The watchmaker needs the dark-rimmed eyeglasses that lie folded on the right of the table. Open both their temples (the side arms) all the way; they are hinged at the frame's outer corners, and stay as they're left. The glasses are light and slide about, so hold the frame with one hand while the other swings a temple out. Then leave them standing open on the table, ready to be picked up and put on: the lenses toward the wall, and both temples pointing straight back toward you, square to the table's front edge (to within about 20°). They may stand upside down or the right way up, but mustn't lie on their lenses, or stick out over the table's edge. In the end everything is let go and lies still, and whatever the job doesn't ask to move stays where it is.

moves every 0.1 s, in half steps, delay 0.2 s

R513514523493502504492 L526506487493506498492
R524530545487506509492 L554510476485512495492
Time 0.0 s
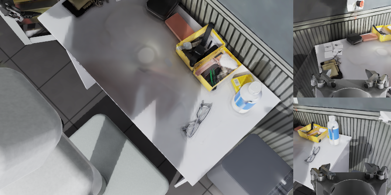C573 R561752242533556576592499461090e455719146 L408750404576557531537502407089e306720308

R524542591481506514484e620440488 L589516462476520491484e497460578
R521550617476506516484e665370496 L608522453472522490484e501448601
R492558633474500515484 L614534442468524494484
R470562636475500517484 L613532440466524495484
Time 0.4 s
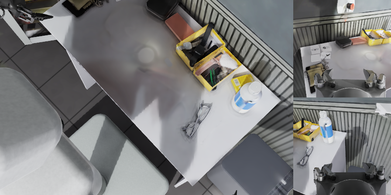C573 R568757252535565567588502452077e469713146 L421752399582555517527489404076e307717319

R449554636478500514484e676422566 L613530443465526496484e538462634
R435550635479498513486e672462583 L611530445466524498488e554454639
R412558621482498513491 L607538443464522502493
R400566607485500513500 L606540439464522502500
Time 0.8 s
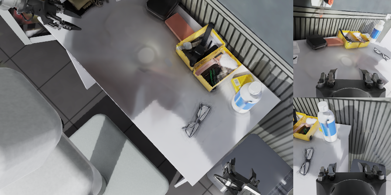C573 R566766276532577554585502447056e503694154 L445757386585552489509465407055e313710344

R387570592487500512500 L607542440466524504500
R383570585488500511500 L604544443467522508500
R387568568490498509500 L594540452470520508500
R395564556491498511500 L583540458475516508500
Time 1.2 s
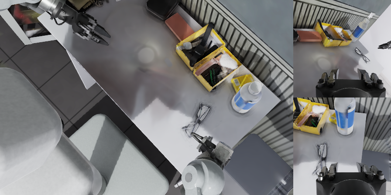C573 R550779293530585543581501442050e527703171 L468763373580547462495443418050e330704370

R418548537494498508500 L561534473483512507500
R439536527495498507500 L544524480487508503500
R467520514 L520514496494502502500
R484508506e508498515 L504508499
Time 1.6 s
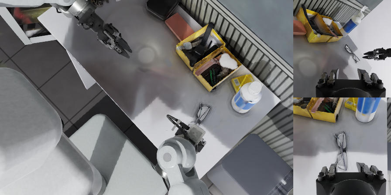C573 R533790302526589537581501441050e539717187 L485770365573542446488430430050e351702386

Re504490504
hold
hold
hold
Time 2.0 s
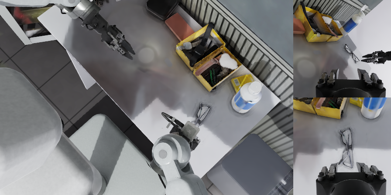C573 R531791303524590537581502442050e541718190 L485771364572542445489429430050e354702387

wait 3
R505506506
R511512512497502500500
R514524519
R513532523
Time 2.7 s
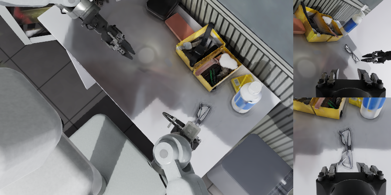C573 R532792304525590536581502441050e541718191 L485771364572543445489429430050e354702387

R509534519e510502523
R506534513e510498520
R506524510
R504518507
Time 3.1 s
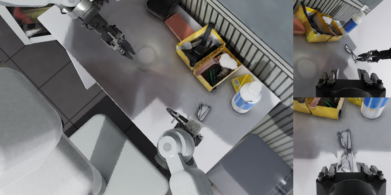C573 R534797307525590536580501440050e542720195 L485771364572543445489429430050e354702387

R500510506
R498508504
R498506504
R498504504e506490510
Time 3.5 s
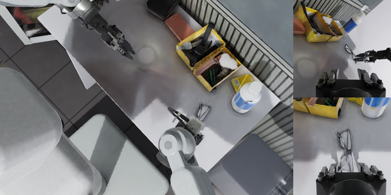C573 R535800308525590535580501441050e543720196 L485771364572543445489429430050e354702387

R499504501499500501492e507490507
R499504499499500501492
R496504498499500501484
R494504500499500501484
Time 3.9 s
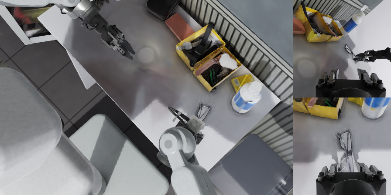C573 R536800309525590536580501440046e544719197 L485771364572543445489429430050e354702387

R494504500499500501484
R494504500500500500484
R494504500500500500492
R496504498499498501492
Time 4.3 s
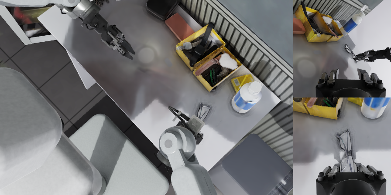C573 R536800309526590535580501440034e544719198 L485771364572543445489429430050e354702387

R496504498499498501492
R496504498
R496504498
R496504498
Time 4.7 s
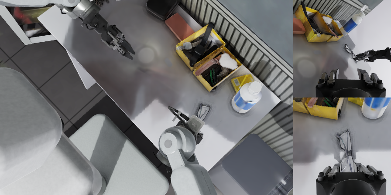C573 R536800309526590535580501440034e544719198 L485771364572543445489429430050e354702387

R496504498
R496504498
R496504498
R496504498
R496504498
R496504498
R496504498
R496504498
R496504498
R496498498
R497494500
R499482501
R503470503
R505456509
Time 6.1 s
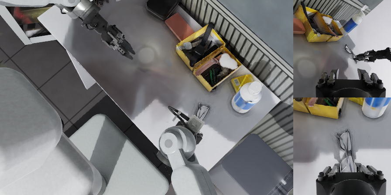C573 R535800309524591535580501440034e544719198 L485771364572543445489429430050e354702387

R505450512
R506464510e507476507
R505480509e505480503
R505492503
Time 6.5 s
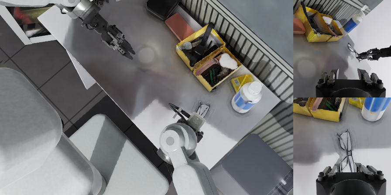C573 R535794309524591534580501440034e544717198 L485771364572543445489429430050e354702387

R504494502
R504494502
R504494502
R503496500
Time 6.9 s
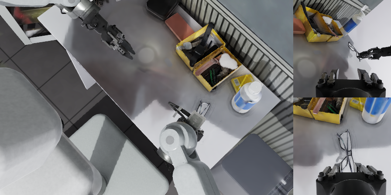C573 R535793310524591535580501441034e545715199 L485771364572543445489429430050e354702387

hold
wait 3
R492488512511506504490 L506500500494498500500
R482478522522510510490 L508498501490496501500
R468468533534514515490 L514500498486496502500
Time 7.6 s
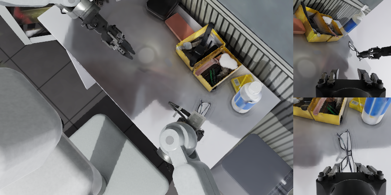C573 R535792311525590536580502440034e545715198 L485770365572542445489429431050e354702388

R463460540541520520490 L519500497483494505500
R456460541544520523490 L521502497480492504500
R458462540544518523490 L520502498480492504500
R458470537542516524490 L520502498481494503500e529490512
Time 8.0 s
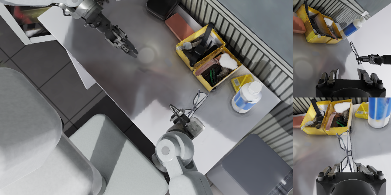C573 R529785319520580556571528435034e542714191 L489769365574537444493421439050e357703389

R457476538542514527490 L520500498483494505500e529488512
R455486537541512531490 L520500501483494505500
R455490537539512532490 L520498501481494503500
R455494537539510535490 L520500498480494504500
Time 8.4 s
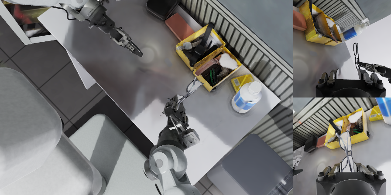C573 R520775330514558580553564445034e538715185 L493769365577531444499413451050e362702391

R454498541539506535490 L520500498480494504500
R455502540537502536490 L520500498480496504500e533492511
R452502542537500539490 L521500497480496504500e536490511
R456502544536498540490 L521500500483496505500
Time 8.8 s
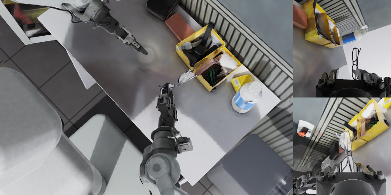C573 R512771338509537593535586463034e537718185 L497768365578525443503407463050e366703392

R453502547536496540490 L520498498481494503500
R459502541532496536490 L517500498481496503500
R461504537528496531490 L514502495483498505500e532494506
R470502529521496524490 L513500499489498502500e529486506
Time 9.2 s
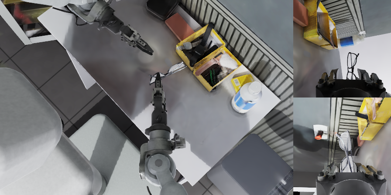C573 R504769347501511599510599489034e538729191 L501767365580519443506403476050e372702394

R477504523516496518490e499536533 L510502499493498501500
R488500513508498509490e502516520 L506502500
R493504507
hold
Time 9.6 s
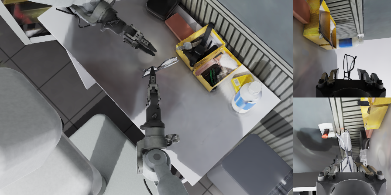C573 R500768352498497600496600503034e537738197 L503767365581516443508402484050e376701395

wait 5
L519502488497500497500
L541504477496500493500
L550506466
L549504468
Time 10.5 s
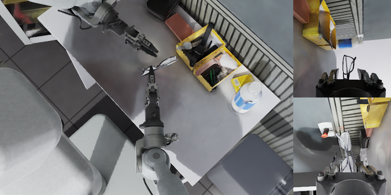C573 R499769352498497600495600503034e537738198 L506768364581514443507401486050e379702395

L528502480e534492502
L509498492e518488503
L499500501501500501492
L501496501500500500492
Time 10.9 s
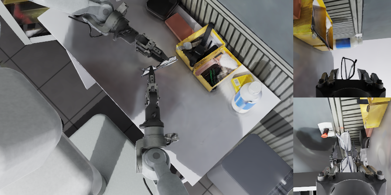C573 R499769352498497600495600503034e537738198 L513769358581512443505401487050e387704396

L501496501500500500484
L500496500500500500484
L500498500500500500484
L500498500500500500484
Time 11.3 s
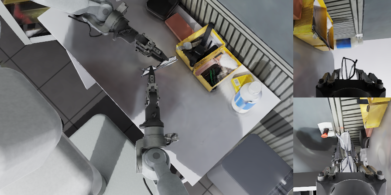C573 R499769352498497600495600503034e537738198 L513769358581512443505401487038e387703396

L500498500500500500492
L500498500500500500492
L500500500500500500492
hold
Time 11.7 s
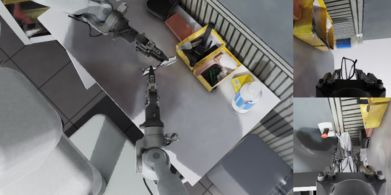C573 R499769352498497600495600503034e537738198 L513769358581512443505401486036e387703396

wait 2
R500500500500500500516
R500500500500500500516
R500500500500500500513
hold
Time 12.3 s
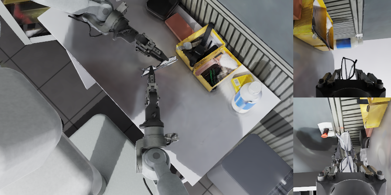C573 R499769352498497600495600503041e537738198 L513769358581512443505401486036e387703396

hold
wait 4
R503500479
R504502459499498496500
R517502447486492478500 L500504500507498505490
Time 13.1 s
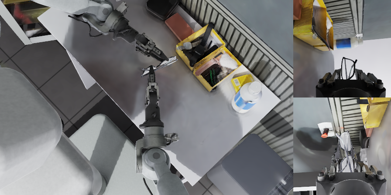C573 R499769352498497600495600503049e537737197 L513769358581512443505401486036e387702396

R530500447475486463500 L501508499515496508490
R546486470475484453492 L501506499525496513490
R550484496473482452492 L500510497531494518490e485450498
R549476513476480452484 L502506496534494518490
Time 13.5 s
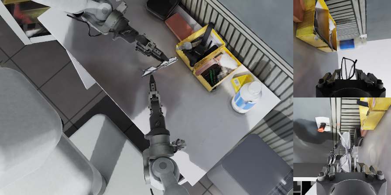C573 R501770343489510599512599491048e537726189 L514771359581521446510403479036e385700396

R546474518479478452484 L501510492533496519490
R543478521479474452484 L500510494533496519490
R542480527480472453484 L500510494533498519490
R539480532483468456484 L501508492533500519490
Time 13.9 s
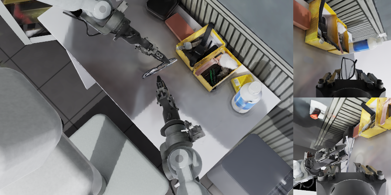C573 R507770344480535592545586477030e539718188 L514774360579544458525413457036e383691395

R536484535483464459486 L501510492533500522490e516472497
R537488536484462461489 L501510492533500522490e523474496
R534490539485460462491 L505506490531500520490
R532496539484458464494e541430600 L505506493530500519490
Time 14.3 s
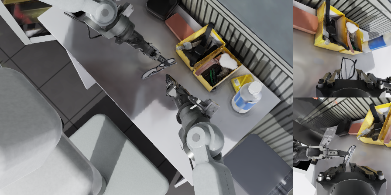C573 R514770348471558576577562483007e545713200 L514778360570567474540434437036e387682394

R529498541484458466500e537350617 L503504495526502517490
R533502532484460466500 L502504496519502513490e527492497
R537502526484462466500 L503502497514502509490e517504501
R530500522487474474500 L502502496504500504490
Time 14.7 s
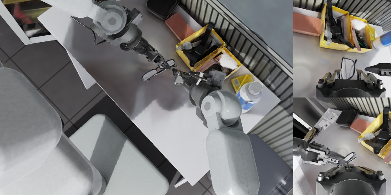C573 R517772353464571561589546499000e551702217 L514779359561578486547450427036e394677393

R517500517493480483500 L502500496
R508502506495490491500
R505502503e495478515
hold
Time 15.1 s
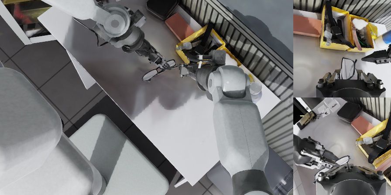C573 R522772357466580550594532513000e550682232 L514779359559580489548454425036e396678393

hold
hold
hold
R497506508505500503500
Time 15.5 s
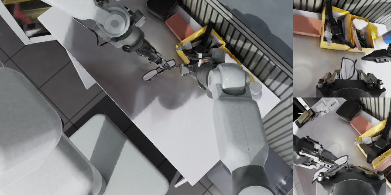C573 R522773357467581548594531513000e550680234 L514779359559580489548454425036e396678393

R495516515508500506500
R495526512504500507500e496490520
R496528511502500506500e493478528
R500518506
R500508500
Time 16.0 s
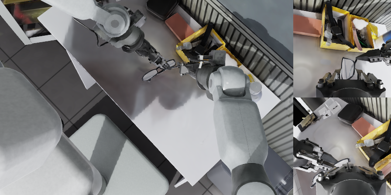C573 R521775360463577552593535514000e550680235 L514779359559580489548454425036e396678393

R500502497
R502502493
R502504490e491472505
R501506489e488464508
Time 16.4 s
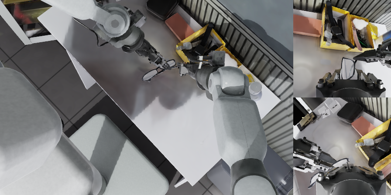C573 R521777360463577552593535514000e549678238 L514779359559580489548454425036e396678393

R500508484
R495508483
R495508467
R497510452e495476470
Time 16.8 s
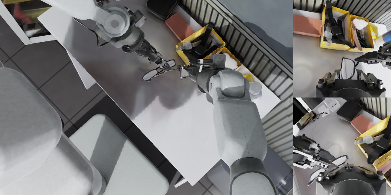C573 R521778358463577552593535514000e548674238 L514779359559580489548454425036e396678393

R501508441e491472460
R501504435
R496502432
R487500431
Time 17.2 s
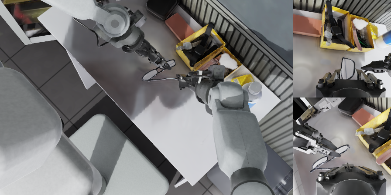C573 R520780349463577552593535515000e547671232 L514779359559580489548454425036e396678393

R479498433e488486438
R473496436e485484441
R468494443
R463492450
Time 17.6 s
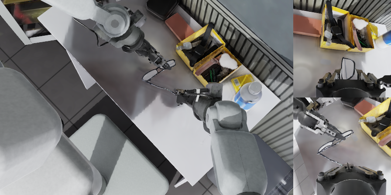C573 R517780336463577552593535514000e546670220 L514779359559580489548454425036e396678393

R463492461
R464494465
R469494474e488484481
R474494480e489480491
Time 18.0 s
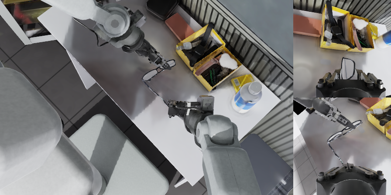C573 R511779327463577552593535514000e544669212 L514779359559580489548454425036e396678393

R488498489
R490500495
R509494513
R527486527
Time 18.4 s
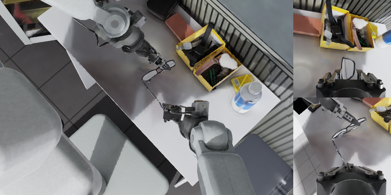C573 R508778324464577552593534514000e542667210 L514779358559580489548454425036e396678393

R508472557503502497500
R475462578504504496500
R440464571510506491500e497472554
R431472555516508485500e498482537
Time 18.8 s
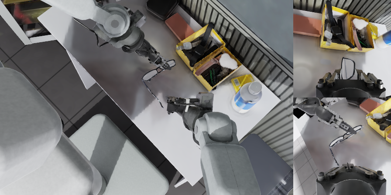C573 R510774332465576554593534512000e542665214 L514779359559580489548454425036e396678393

R433488530510504491500
R448498522506500498500
R474504513
R486504502
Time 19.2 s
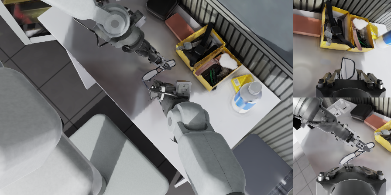C573 R500769343474574562596526509000e542662222 L514779359559580489548454425036e396678393

hold
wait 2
R490508504497500500500
R485516508492502499500
R482520510492502499500
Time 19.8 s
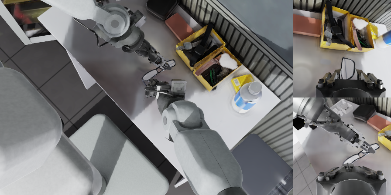C573 R498770344473574562596526510000e542661225 L514779359559580489548454425036e396678393

R487522512
R493514507
R500506503
R506502498
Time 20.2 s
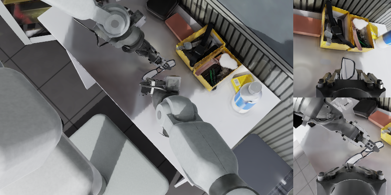C573 R495774346474576560596527508000e542661231 L514779359559580489548454425036e396678393

R507506493
R509508489
R509510489
R511510488
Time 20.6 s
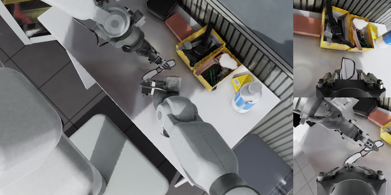C573 R496775345474576560596526508000e543662231 L514779359559580489548454425035e396678393

R512510489
R522508480
R534508472
R550510466
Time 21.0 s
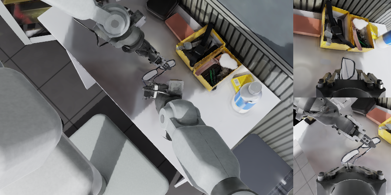C573 R497776343474576560596526508000e543663229 L514779359559580489548454425035e396678393

R560510465
R571512472e504526441
R575512476e505528448
R579514486
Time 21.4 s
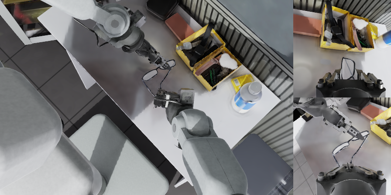C573 R506778337473576559596526509000e544665221 L514779359559580489548454425035e396678393

R580516491
R577518499
R571518504
R559516509
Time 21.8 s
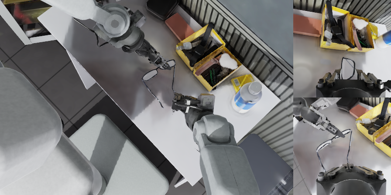C573 R521781335474576560596527509000e544669215 L514779359559580489548454425035e396678393

R553514512
R540512512
R533508513e506512510
R515504508e505512503
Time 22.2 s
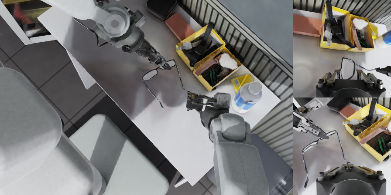C573 R530783336474576560596527508000e545670217 L514779359559580489548454425035e396678393

R505502503
R492486485
R483472472
R486450451
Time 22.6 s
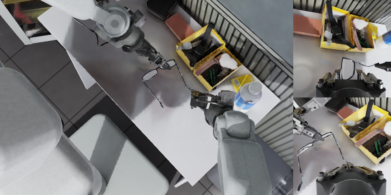C573 R533784337474576560596527508000e546671217 L514779359559580489548454425035e396678393

R497436436
R511438434
R519450437
R519468449e470494439
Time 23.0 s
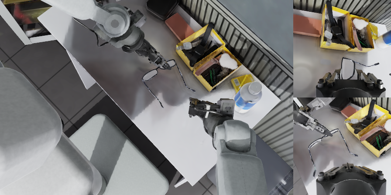C573 R530775327474577558596527508000e542670205 L514779359559580489548454425035e396678393

R514476464e474484464
R508488479
R505494493
hold
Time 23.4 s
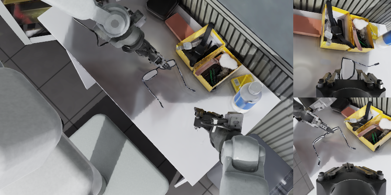C573 R533769318474576560596527508000e537669193 L514779359559580489548454425035e396678393

hold
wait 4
L499502496500514503490
L498506491500528506490
L500510494499542508490
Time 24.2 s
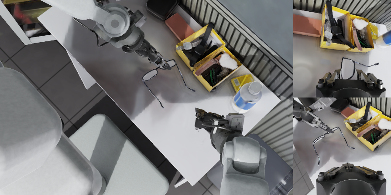C573 R534769318474576560596527508000e536669192 L514779358558580487546454424035e396678393

L501514492499552511490
L500518494496554511490
L503516495495554510490
L503516495493554507490e612454457
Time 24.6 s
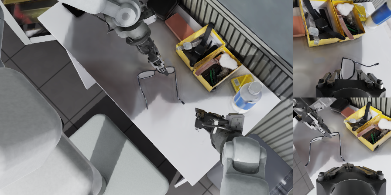C573 R534769318474576560596527508000e536669192 L513781354545583468521455413035e404677391

L501516499494556505490e616466453
L498518507493554504490
L501518501489554502490
L502520496483552499490e597546462
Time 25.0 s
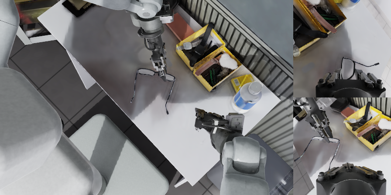C573 R534769318474576560596527508000e536669192 L512783349524581447486449415035e423674385

L505518493482552497490e596558458
L501530501485546498490
L506538498483540496490
L504542502490524498490
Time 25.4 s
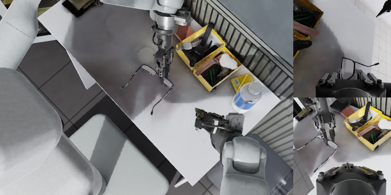C573 R534769318474576560596527508000e536669192 L511786346500573432455439435035e440683378

L507542505497510500490
L502530506
L501526501e495532507
L500520503e491526511
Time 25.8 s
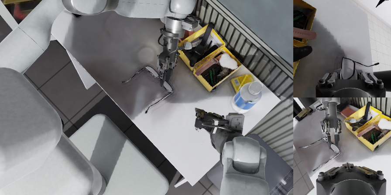C573 R534769318474576560596527508000e536669192 L512793345490568428445436447035e449695374

L504512499
L501506499
hold
hold
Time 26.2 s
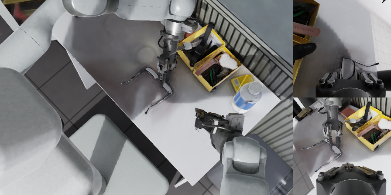C573 R534769318474576560596527508000e536669192 L511796346489569428445436447035e449699375

hold
R500500500500500500540 L500500497500500500514
R500500500500500500540 L497498497500500500511
R500500500500500500540e496472517 L499496499500500500509
R500500500500500500540e494464521 L500496503
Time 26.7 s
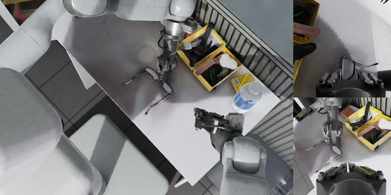C573 R534769318474576560596527508017e536669192 L511797345489569428445436447041e449700375

R501502499499500499540 L502492509
R499500501500500500539 L503490513
R500500503500500500523 L507478529503500497500e493496507
R501500501500500500510e494470521 L507468542507500496500e496476504
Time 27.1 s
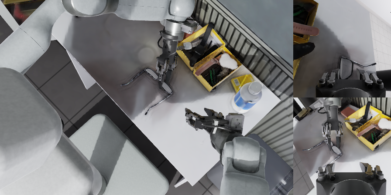C573 R533769318474576560596527508073e535665194 L511796345489568428445435447045e448699375

Re493468522 L513440548517498495512
R504502496 L509422553529500496512
L508416539529502496517
L501426528527500495510
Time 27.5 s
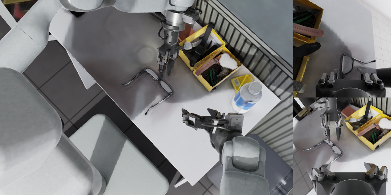C573 R533769318474576559596527508088e535662196 L513788353491574434444441442052e447692375

L499446517521500497510e475432498
Re495480515 L496456511516502500506
Re495482512 L500478503507502499500
L501492501
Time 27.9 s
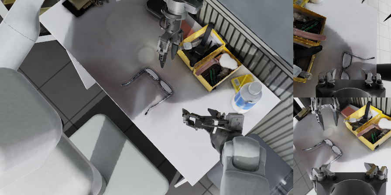C573 R533769318474576560596527508088e535661197 L513775359493585448443453433067e443676375

hold
hold
hold
hold
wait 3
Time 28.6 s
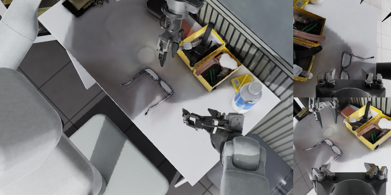C573 R533769318474576559596527508088e534660198 L514773359493586449442455432069e442674374

hold
hold
hold
hold
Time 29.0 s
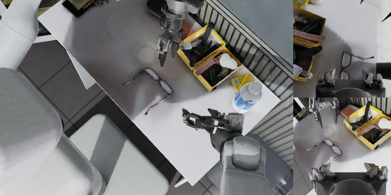C573 R533769318474576559596527508088e534659198 L514773359493586449442455432069e442674374

hold
hold
hold
hold
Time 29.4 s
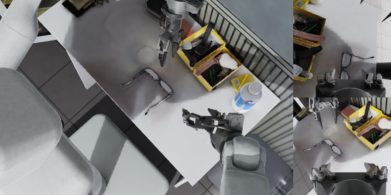C573 R533769318474576559596527508088e534659198 L514773359493586449442455432069e442674374

done
